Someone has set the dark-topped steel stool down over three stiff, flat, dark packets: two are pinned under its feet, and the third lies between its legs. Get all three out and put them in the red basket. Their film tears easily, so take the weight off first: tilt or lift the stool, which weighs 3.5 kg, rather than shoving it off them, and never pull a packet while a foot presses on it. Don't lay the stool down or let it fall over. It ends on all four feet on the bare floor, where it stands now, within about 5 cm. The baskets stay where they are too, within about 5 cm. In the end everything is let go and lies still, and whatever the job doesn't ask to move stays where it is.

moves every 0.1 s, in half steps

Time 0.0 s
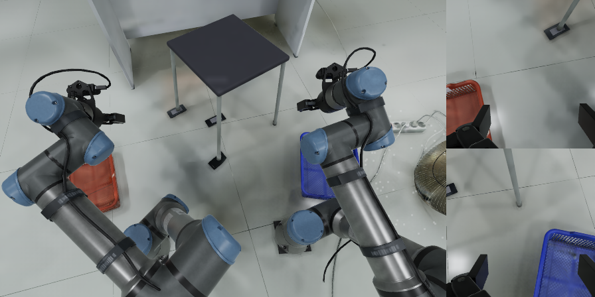C560 R580671388495588548600501508088 L398670374494586550600502508088

R484498503505504510500
R468496504510508521500
R439492505517516537500
R423488508520518548500
R409486509521520560500
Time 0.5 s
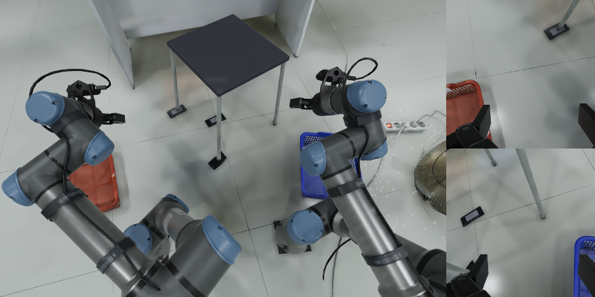C560 R569669389480579558597525500088 L398670374494586550600502508088

R407486509521518564500
R405486507517516565494
R405486509515514565494
R407486509511510567492
R407486509511508569500
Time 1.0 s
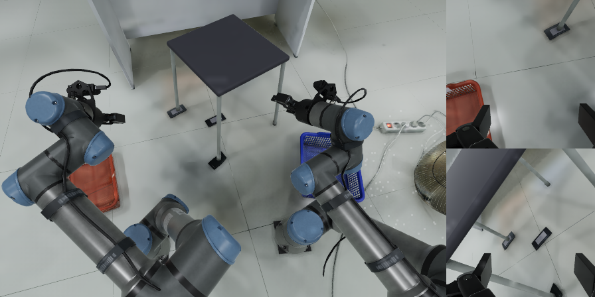C560 R549666391455555570574567495082 L398670374494586550600502508088

R407486507507506569500
R403486507505502569500
R401486512503498568500
R398486518503496568500
R396488528499494562495
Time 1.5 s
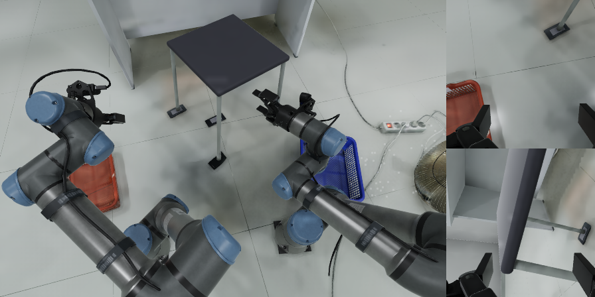C560 R525662394433516573522598498080 L398670374494586550600502508088

R395490534498492554495
R402496549499492536495
R410496555500494522500
R425496560499496510500
R432498555499498508500
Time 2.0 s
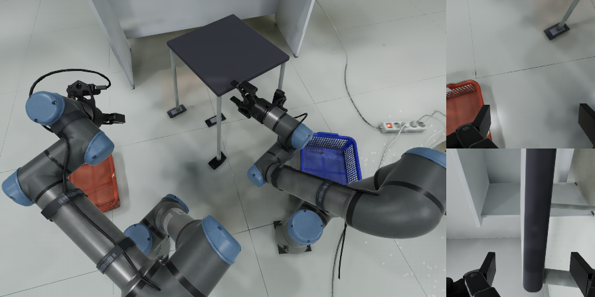C560 R504661406428500569499600498075 L398670374494586550600502508088

R446498546
R455500539
R476498522
R489498509
hold
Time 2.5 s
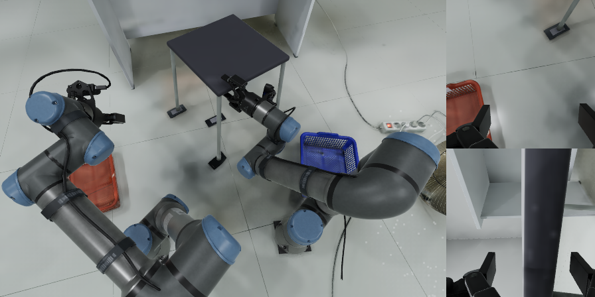C560 R497661412428499569497600498075 L398670374494586550600502508088

hold
R500500500500500500480
R500504500500500500480
R500504500500500500460
R500502500500500500476
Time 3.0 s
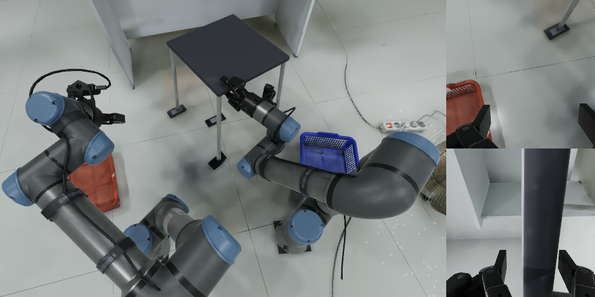C560 R497661412428499569497600498046 L398670374494586550600502508088

R500500500500500498460 L504520520500506500495
R500500500500500498462 L509538539500514500495
R506496504500500500467 L516572573500526500495
R512488507500500504474 L519590592500532500500
R521480516498500506474 L524606608498536498500
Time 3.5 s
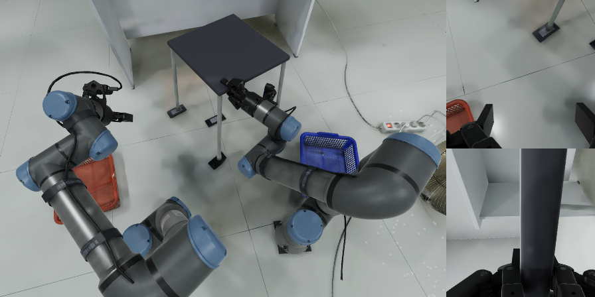C560 R498662413428500569497600497027 L401683388503586551600502492083

R527472518495500508474 L524606608498536498500
R534466527495500510490 L526608610498538500500
R540464529493500512490 L526610608500538500500
R548460534493502512490 L526610608500538500500
R551458536491502511490 L526610608500538498500
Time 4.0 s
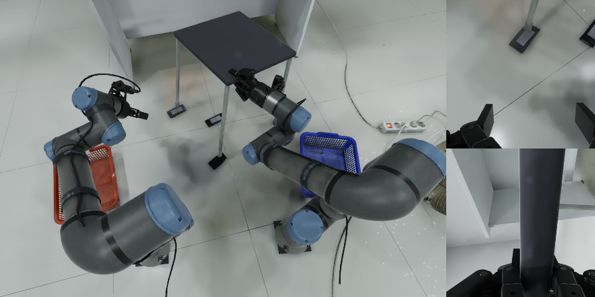C560 R507655419428499569490599491027 L406708413518587547593501463083

R555458538493500513490 L526608610500538500500
R557458540493500515490 L524606610500538500500
R557460540493500513490 L524606610500538500500
R555462540491500511490 L524606610500538500500
R553466538493500512490 L526608610500538500500
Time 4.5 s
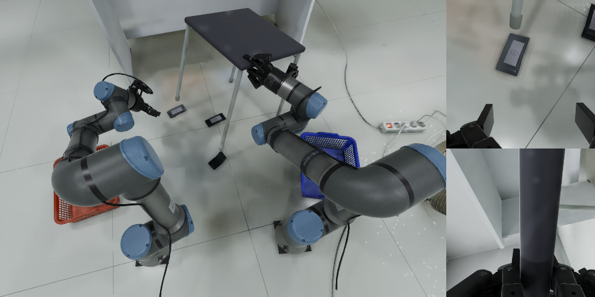C560 R519647429428497569480597484027 L412733438531587539578500437083

R550470534493500512490 L526608610500538500500
R542476529495500510490 L524606606498536500500
R538478527495500508490 L522602604500536500500
R527484518498500506490 L520582582498528500500
R521486514498500506490 L515564563500522498500
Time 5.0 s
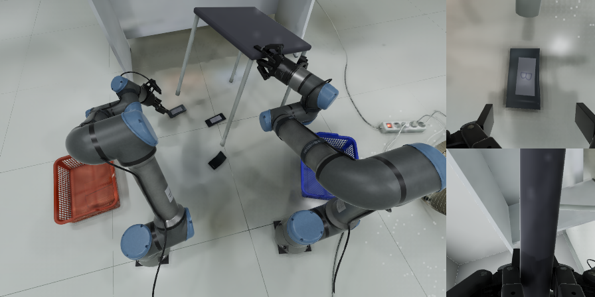C560 R528643435428495570474594480027 L417755461540587529558500419083

R510492507 L510532531500510498500
R506494502 L503516514
R500496500
R502496500
R502496500
R502496500
R500496500
R500496500
R500496498 L508516505
L515534511
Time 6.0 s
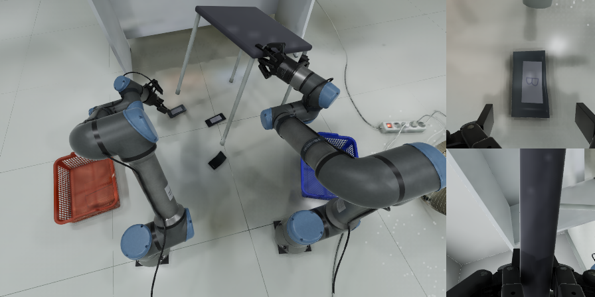C560 R529643435428494570473594479027 L418758464542586528556500417083

L527560518
L531574520
L531570520
L527556518
L515532511
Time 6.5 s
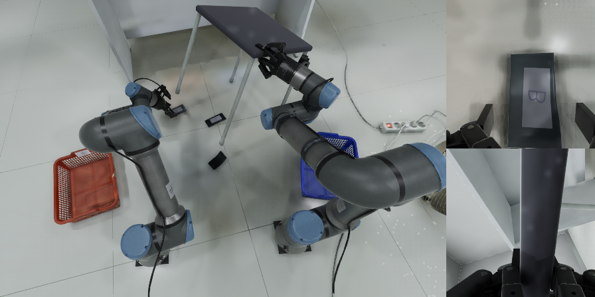C560 R529642435428494570473594480027 L424772468542586528556500417083

L508518505
L502504500500500502488
L502502500498500502488
L500502500498500502481
L500500500500500500491
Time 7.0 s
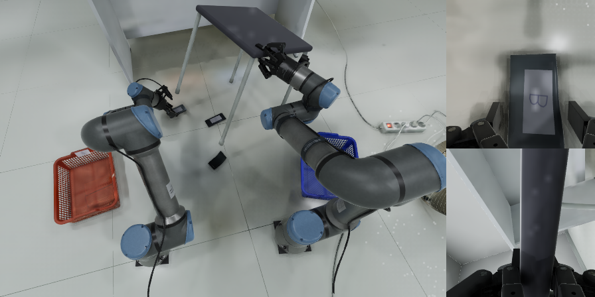C560 R529642435428494570473594480027 L425774469541587528556500417067

L500502498500500500460
L502502498500500500460
L500502500500500500460
L500500500500500500460
L500500500500500500460
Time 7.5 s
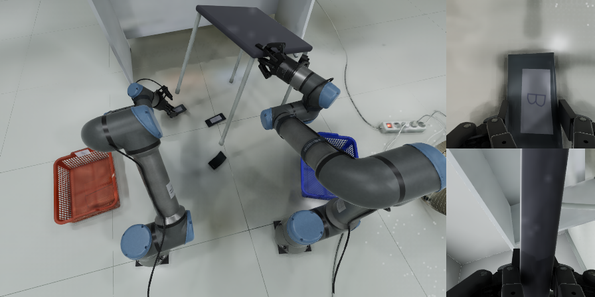C560 R529642435428494570473594480027 L425774469541587528556500417053

L500500500500500500460
hold
L493478489500494500490
L486456479502486500490
L465422455502472500490
L452406440502462500490
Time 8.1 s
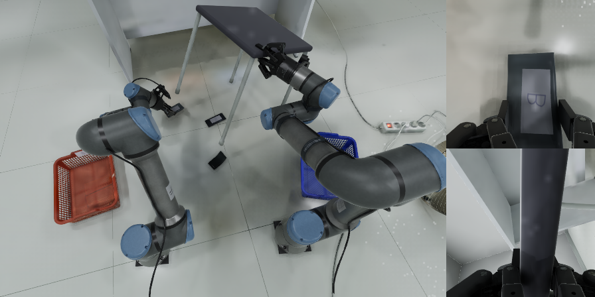C560 R529642435428494569473594480027 L421766463538587532565500424053

L436406415502454498490
L431418402502454498490
L424438390500454496490
L424448388498456498490
L421462384496456498490
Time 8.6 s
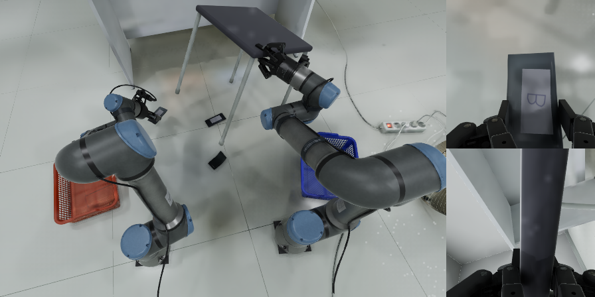C560 R529642435428494569473594480027 L405750440526586544587498452053

L421466382498458500490
L419470381498458498490
L419472381498458498490
L417472383498456498490
L417472383500456500490
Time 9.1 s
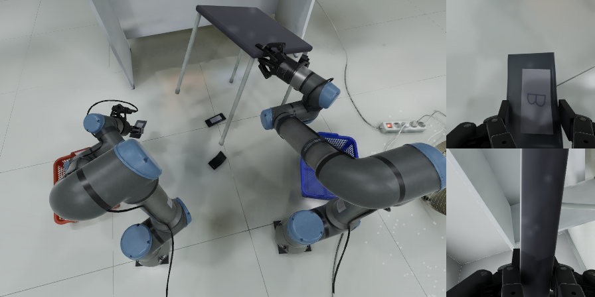C560 R529642435428494569473594480027 L387743413511587548599497484053

L417470383500454500490
L417472383500454498490
L419476381498454498490
L419478379498456498490
L423486376496456498490
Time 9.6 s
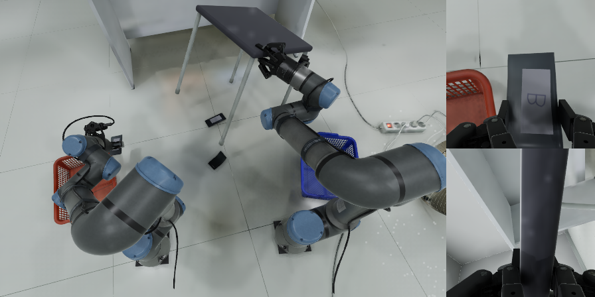C560 R529642435428494569473594480027 L368738385494587549598495520053

L425494374496454496490
L430512372492456495490
L432522370490456495490
L435542375486460495490
L437554379486460495490
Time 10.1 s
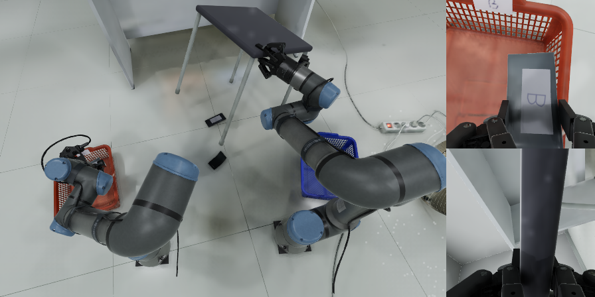C560 R529642435428494569473594480027 L352742356482591538585495552053

L438574389484464495490
L438586395484464495490
L448594416483468493490
L459596431485472491490
L475576458487482493490
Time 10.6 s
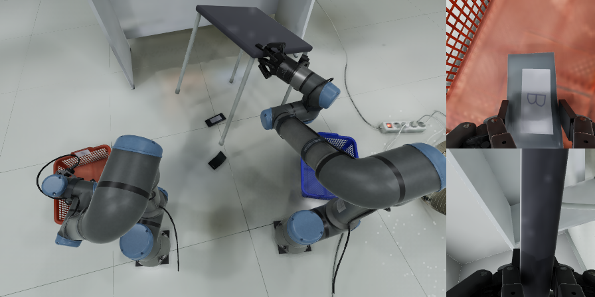C560 R529642435428494569473594480027 L340762336480596521569499572053

L486560471490486493490
L495528490496494498490
L498514496
hold
hold
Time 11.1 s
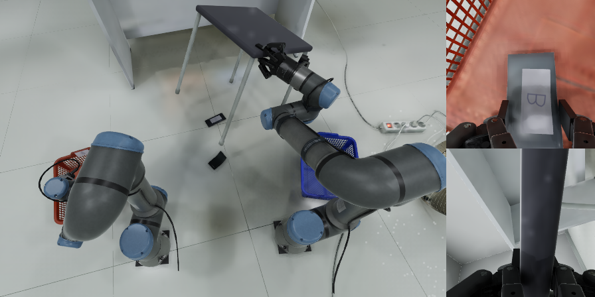C560 R529642435428494569473594480027 L339767334481597517566500575053

hold
hold
L500500500500500500518
L500500500500500500518
L516478505502508498518
L531456508504514496512
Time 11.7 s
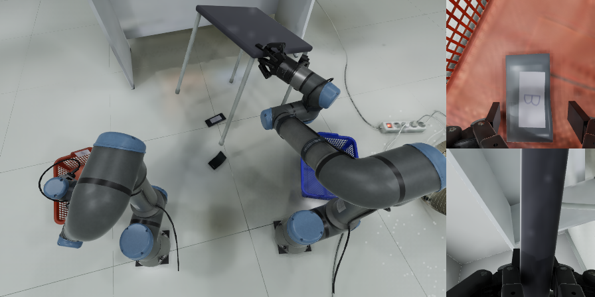C560 R529642435428494569473594480027 L341766334482597519568499573070

L553418516508526495500
L567400521513534493500
L588392527515542493513
L602400528512544495513
L620422535510546499512
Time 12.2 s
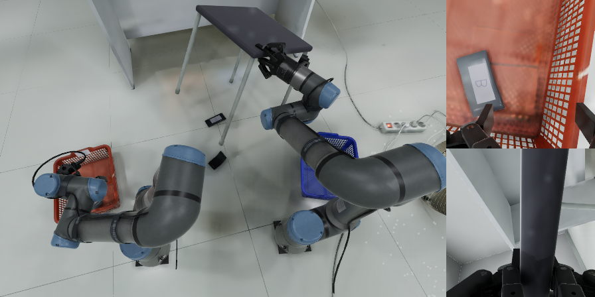C560 R529642435428494569473594480027 L360744340494595531586489550083

L629440540510546501500
L637470547510546503500
L641488547508544503500
L641508549506542504500
L641514549506542504500
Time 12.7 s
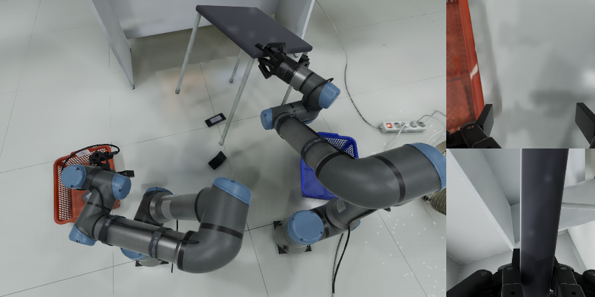C560 R529642435428494569473594480027 L391739350505593537598489516083

L641522547508542505500
L641524547508542503500
L639528545508542503500
L639528545508542501500
L639528543508542501500
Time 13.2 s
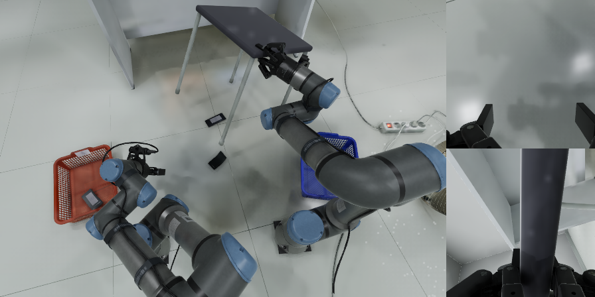C560 R529642435428494569473594480027 L423745361515590540598491481083

L641528543508540501500
L641530541508540503500
L641532539508540503500
L641532539508542503500
L639532539508542503500
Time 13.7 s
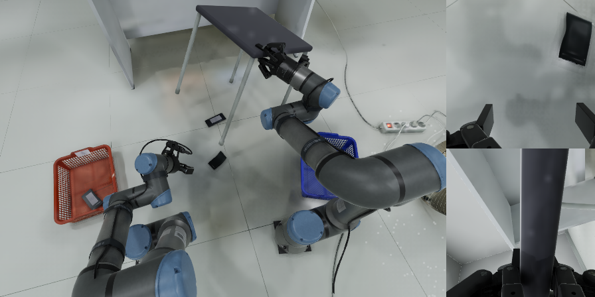C560 R529642435428494569473594480027 L455752371527588539587495450083

L635530542508540503500
L629528540508538503500
L604522534506530500500
L580516524504524500500
L541508513502512500500
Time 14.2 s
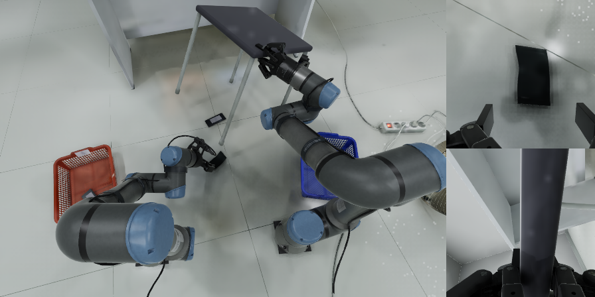C560 R529642435428494569473594480027 L479758378535587535572499430083

L520502506
hold
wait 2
L508516507
L515532513
L524558524
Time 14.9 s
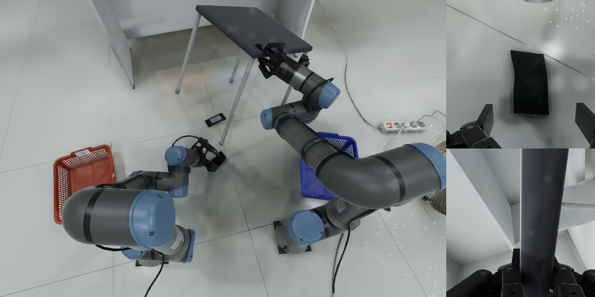C560 R529642435428494569473594480027 L482762380536587535571500429083

L530570528
L530570526
L524558522
L513532513
L507518509
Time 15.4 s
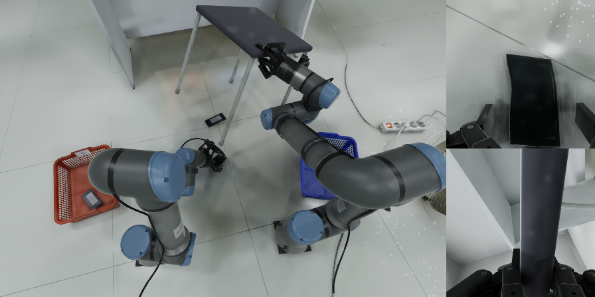C560 R529642435428494569473594480027 L487774385536587535571500429083

L502504502500500500488
L502504502500500500488
L500500500500500500480
L500500500500500500491
L500500500500500500460
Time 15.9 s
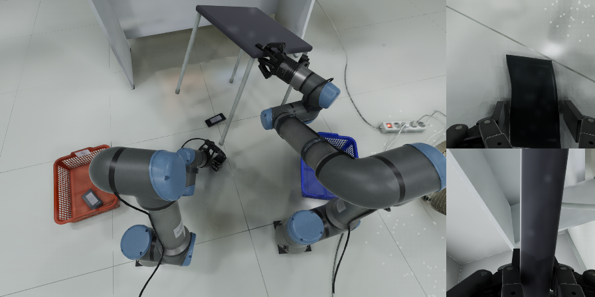C560 R529642435428494569473594480027 L488774385536587535571500429062

L500502500500500500460
L500502500500500500460
L500502500500500500460
L500502500500500500460
L500502500500500500460
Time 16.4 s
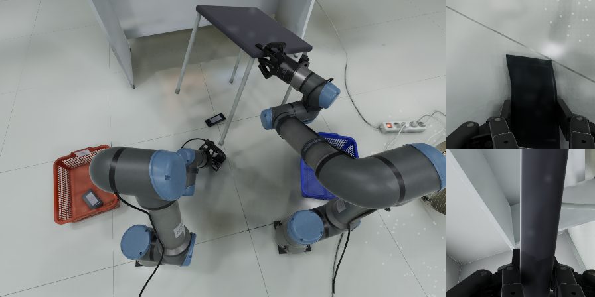C560 R529642435428494569473594480027 L488774385536586535571500429049

L484478495
L471452490500498500490
L437420481502492498490
L416408475502488498490
L384410469502488498490
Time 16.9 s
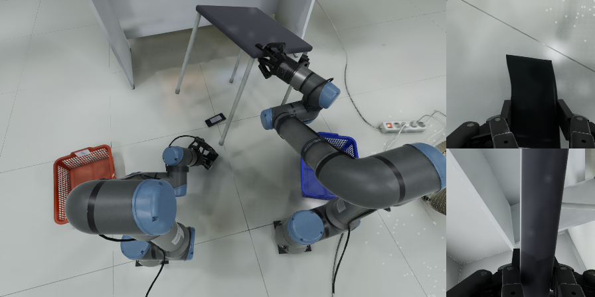C560 R529642435428494569473594480027 L475760382535586538574500433049

L374422468500488498490
L360442469500488496490
L358452469500486496490
L354464469500486496490
L354466469502486496490
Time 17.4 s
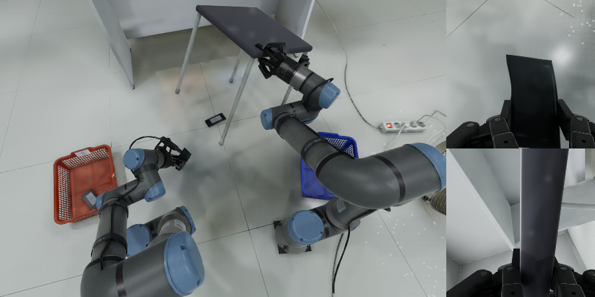C560 R529642435428494569473594480027 L443748374533585541581497441049

L354472469502484496490
L352470469504482496490
L352472467504482498490
L350470464506482498490
L352472463504482498490
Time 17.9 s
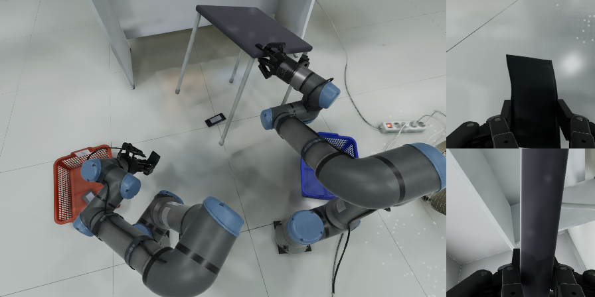C560 R529642435428494569473594480027 L413742367529583547587497451049

L353472461504482498490
L355476461504482498490
L353478459504482498490
L351486458504482496490
L351492458506484496490
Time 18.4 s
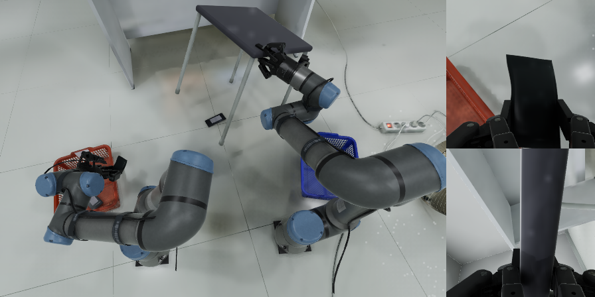C560 R529642435428494569473594480027 L376737357523581554594496466049

L351516458506484498490
L349534460504484500490
L380582475498488502490
L408614491492492503490
L461636507485498507490
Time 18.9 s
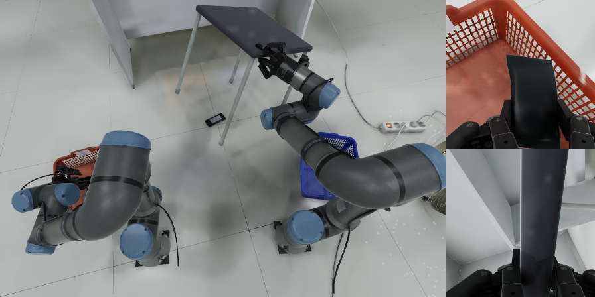C560 R529642435428494569473594480027 L348752351516582555597498475049

L489632515483500509490
L509600515485502507490
L505572510490500505490
L502532504
L502516502
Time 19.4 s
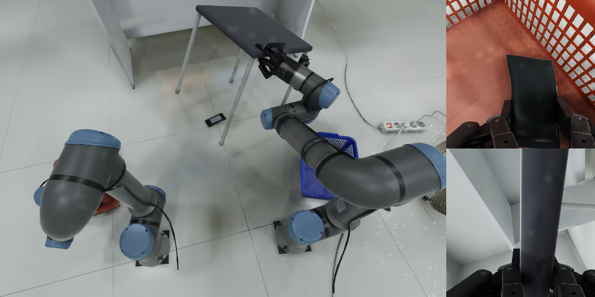C560 R529642435428494569473594480027 L347770354512587548597500474049

hold
hold
L502500500500500500518
L502500500500500500518
L504474506498506496518
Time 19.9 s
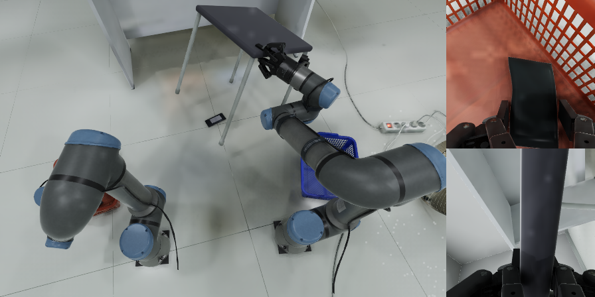C560 R529642435428494569473594480027 L348770354513587548597500474060

L505448512494512494512
L506402525490522493500
L510378533487528493500
L536372553486532495517
L563386565484530497517
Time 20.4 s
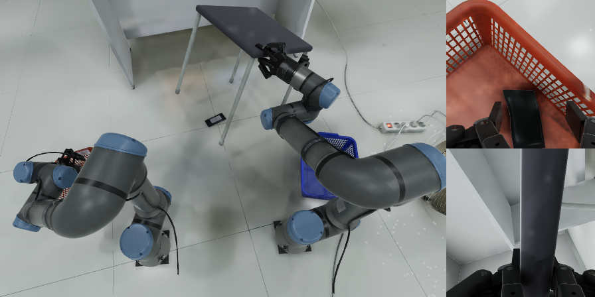C560 R529642435428494569473594480027 L352747361526589536590491457073

L598424580486526501516
L610452587488522505500
L622488588491520509500
L620498587493518512500
L622510582493516512500
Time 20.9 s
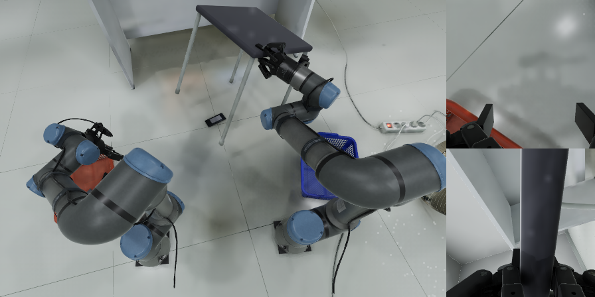C560 R529642435428494569473594480027 L378740381526594524582492443083

L622514582493514510500
L624518580493514510500
L622516582493514510500
L622516582493514510500
L620516583493516510500
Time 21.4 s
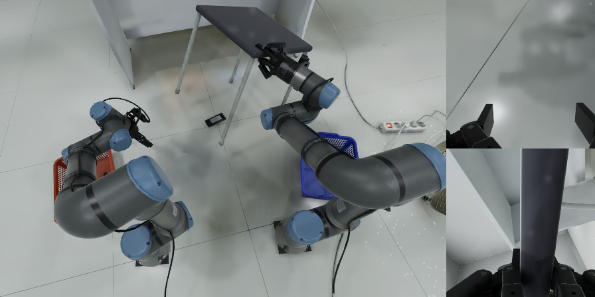C560 R529642435428494569473594480027 L407744400521596516575494434083

L620518583495516510500
L620518585495516510500
L620520583495514510500
L620522583493514512500
L622522582495514512500
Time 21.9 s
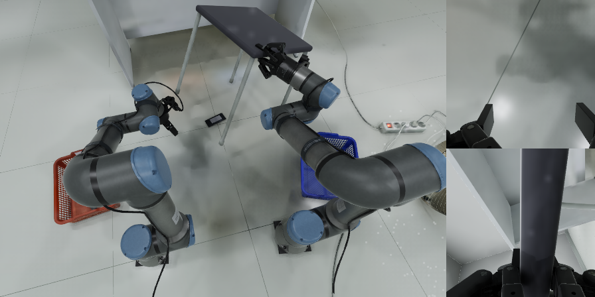C560 R529642435428494569473594480027 L434748419515599509567497426083

L622522582495514512500
L622522582495514510500
L622522582495512510500
L622522582495512510500
L622520580495514512500
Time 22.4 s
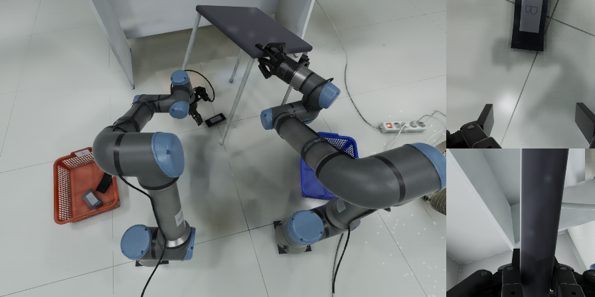C560 R529642435428494569473594480027 L463753438507600504559499419083

L618520579493514512500
L614520577493514510500
L591518563493510508500
L573514548496508506500
L536508523498504504500
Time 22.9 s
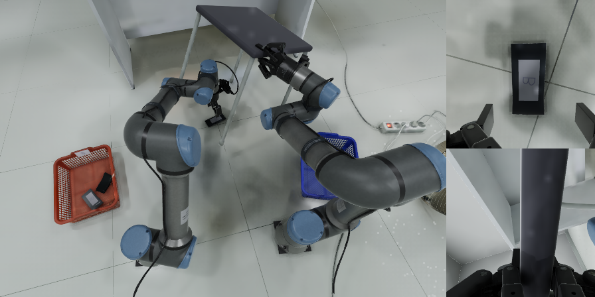C560 R529642435428494569473594480027 L484757452501600500551500414083

L515504509
hold
hold
L498520500
L498540500
L498572502
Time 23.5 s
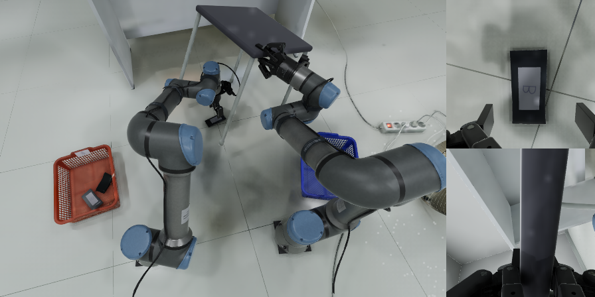C560 R529642435428494569473594480027 L485761453500600500551500414083

L498588502
L498584500
L498568500
L498540500
L498524500
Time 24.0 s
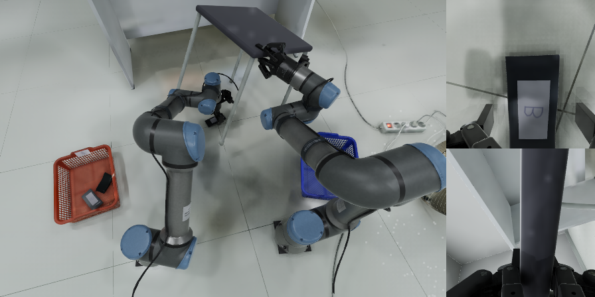C560 R529642435428494569473594480027 L485776453500600500551500414083

L498508500500500500488
L498504500500500500488
L498502500500500500481
L498502500500500500492
L498502502500500500460
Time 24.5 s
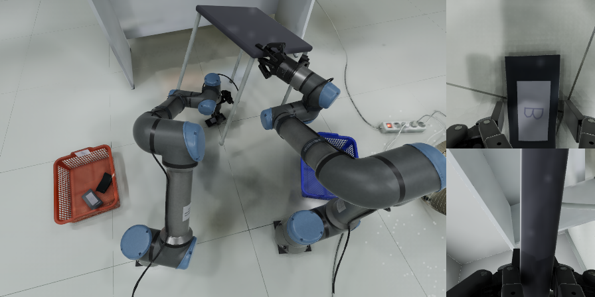C560 R529642435428494569473594480027 L485777453500600500551500414063

L498502500500500500460
L500502500500500500460
L502502498500500500460
L502502498500500500460
L500502498500500500460
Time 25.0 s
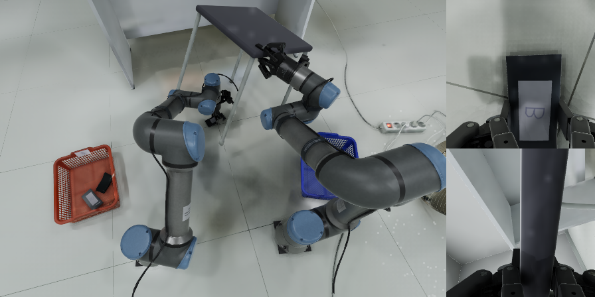C560 R529642435428494569473594480027 L485777453500600500551500414049

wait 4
L489478491
L475454484500498500490
L446418470500494500490
L425402458502490500490
L398406446502490498490
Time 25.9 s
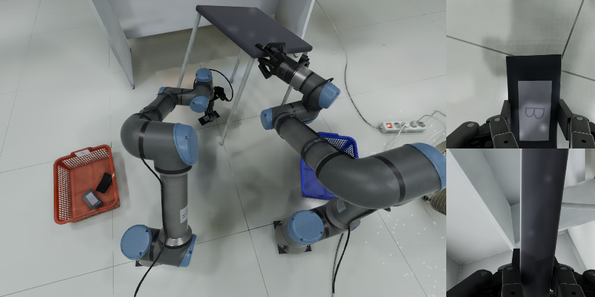C560 R529642435428494569473594480027 L474763447500600500554500416049

L384424441502490498490
L373444436500490496490
L371454434502490494490
L369464430504490494490
L369468428504490494490
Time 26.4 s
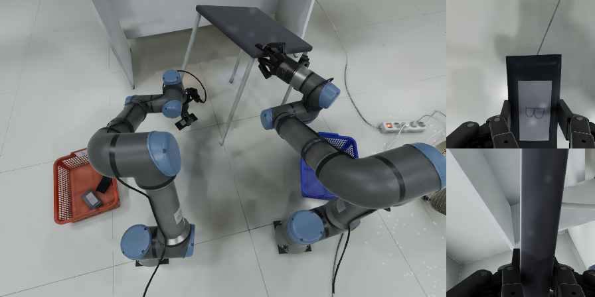C560 R529642435428494569473594480027 L445752432504600502561499421049

L371474426504490494490
L371476424504490494490
L371476424502488496490
L369476426502488496490
L369474428500486496490
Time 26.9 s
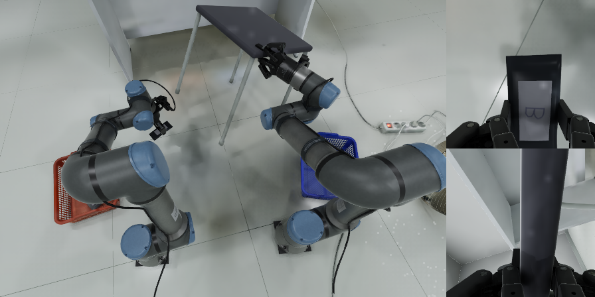C560 R529642435428494569473594480027 L418747416507600504567499426049

L369474428500486496490
L369472430500486496490
L369472430500488496490
L369472430500488494490
L369472430500488494490
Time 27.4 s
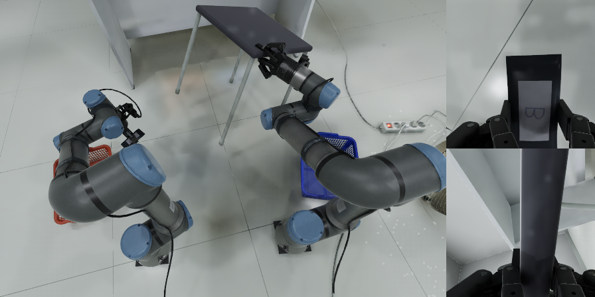C560 R529642435428494569473594480027 L384741398510599505575496434049

L367478428502488494490
L369482426502488496490
L367494424504488498490
L370506422504488498490
L374532420502490500490
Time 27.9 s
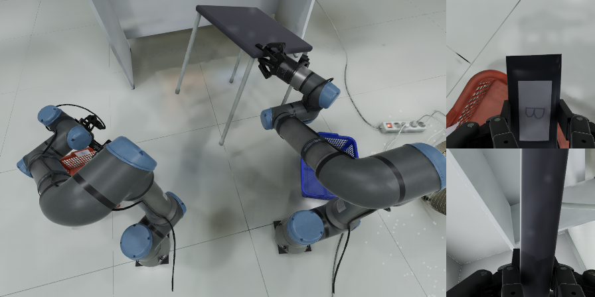C560 R529642435428494569473594480027 L354740381512599509581495441049

L380552421500490502490
L395586432495490508490
L408606441491488509490
L433622457487490511490
L448620466487490513490
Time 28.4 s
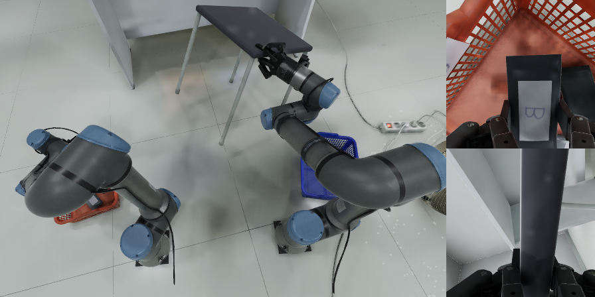C560 R529642435428494569473594480027 L332761367505600504586497448049

L467594479489494511490
L477568484493496510490
L488532493
L496514496
L500500500
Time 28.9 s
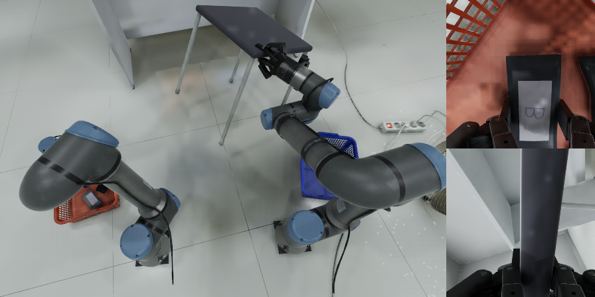C560 R529642435428494569473594480027 L328773364500600500587500450049

hold
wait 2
L500500500500500500518
L500500500500500500518
L510476499500498500518
L518450495500498498512
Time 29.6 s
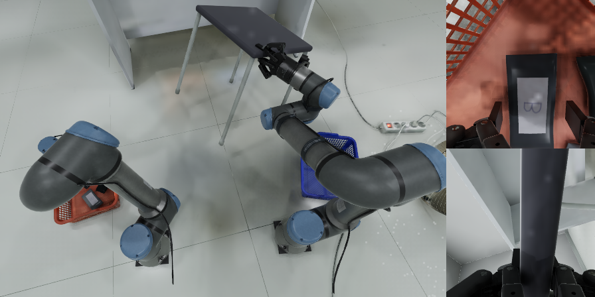C560 R529642435428494569473594480027 L329770364500600500587500451067

R494500496 L535408493
R489500489502502498490 L541384491
R477504482504502496490 L549362490500500502516
R472508478504500494490 L549358490500500502516
R464510471507500492490 L551356490500500502516
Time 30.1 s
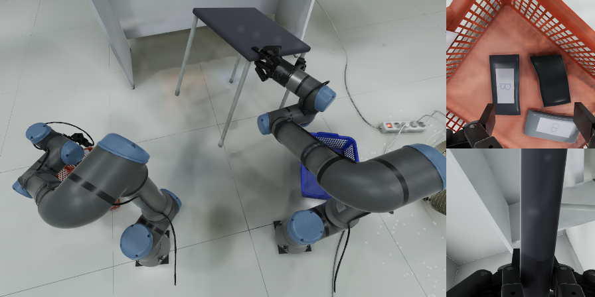C560 R525644432429495570475595481027 L340743361501600499587499451081

R458514469507500492490 L551356490
R451518462509500491490 L551362488
R449520462511498489490 L549366488
R445526458511498487490 L539396491
R445526458511500489490 L529420494
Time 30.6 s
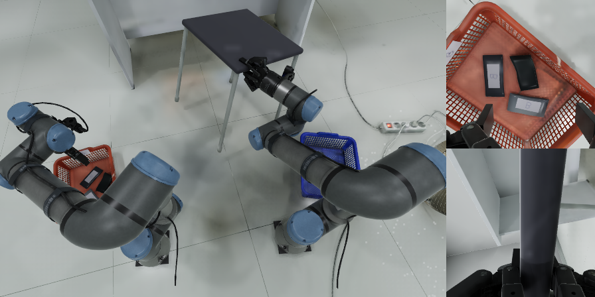C560 R513650424428497569484598487027 L351715359500600499587499451083

R445528456511500489490 L514462497
R445528456511500489490 L504480500
R447530458511500489490
R451528460511500489490
R457526465511500491490
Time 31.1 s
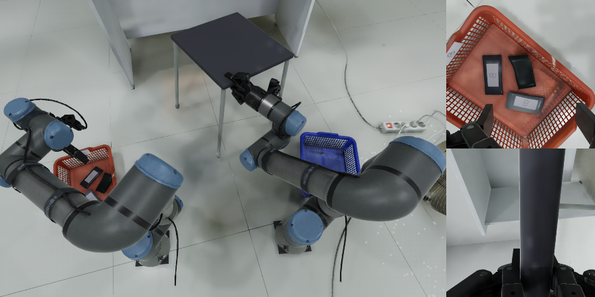C560 R501659415428500569494600494027 L352711359500600500587500451083

R460524469511500491490
R466518473508500495490
R470516476506498494490
R479510482504500496490
R485506485504500498490
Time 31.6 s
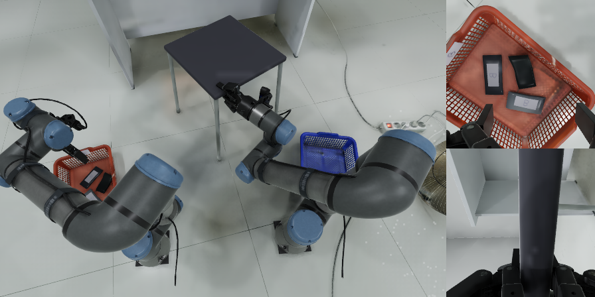C560 R494664410428501569500600498027 L352711359500600500587500451083

R493498491
R498494496
R500492498
R500492498
R500492498
R500492498
R500492498
R500494498
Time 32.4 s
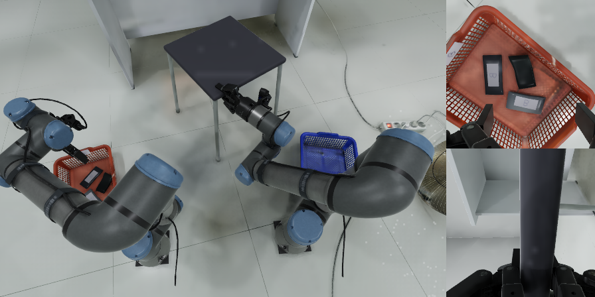C560 R493665409428501570500600499027 L352711359500600500587500451083

R500494500
R500496500
hold
hold
hold
R500498500502498500516
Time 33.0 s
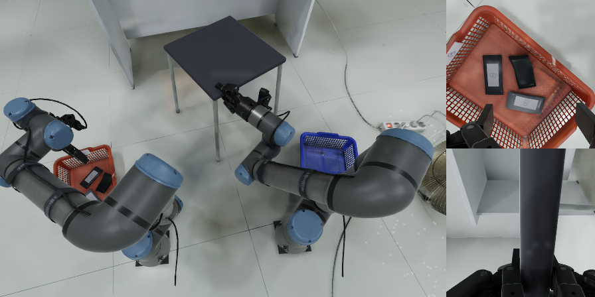C560 R493664409428500569500600500027 L352711359500600500587500451083

R500498500502498500516
R500500500502500500534
R500504500498502500528
R515510483498500498525
R533508466498498498517
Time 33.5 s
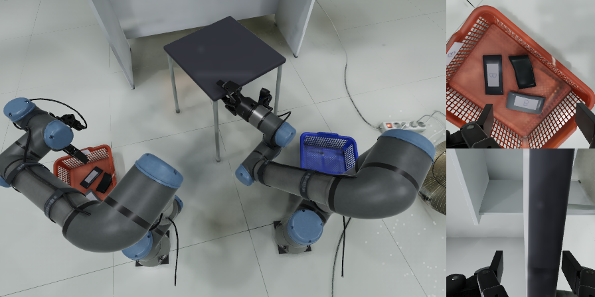C560 R494663409428499569499600500061 L352711359500600500587500451083

R561504440500500498520
R578502430500500498514
R571504433500500500519
R554504448500500500508
R526506474498500500506
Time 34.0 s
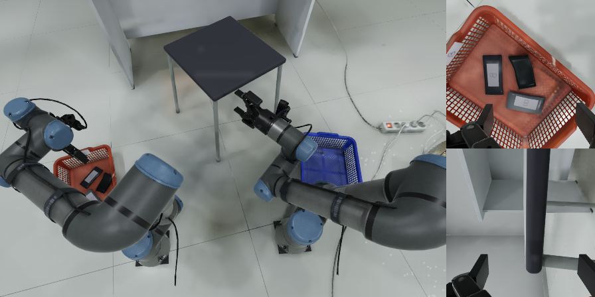C560 R509663394428499569499600501087 L352711359500600500587500451083

R511504489
R498506502
R498504502
R498504502
hold
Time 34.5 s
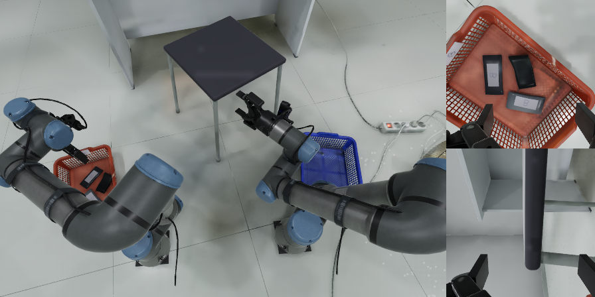C560 R510664394428500569499600500087 L352711359500600500587500451083

hold
hold
hold
hold
hold
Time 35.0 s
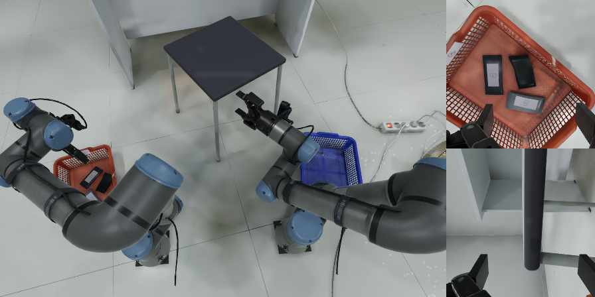C560 R509664394428500569500600500087 L352711359500600500587500451083

hold
hold
hold
hold
hold
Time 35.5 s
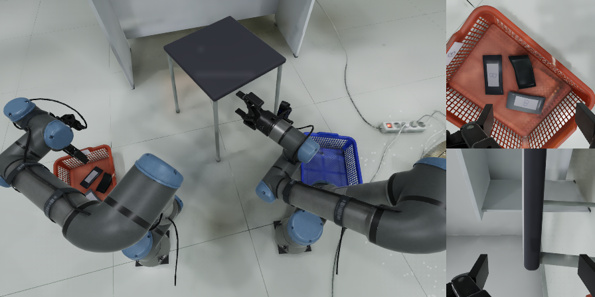C560 R509664394428500569500600500087 L352711359500600500587500451083

done
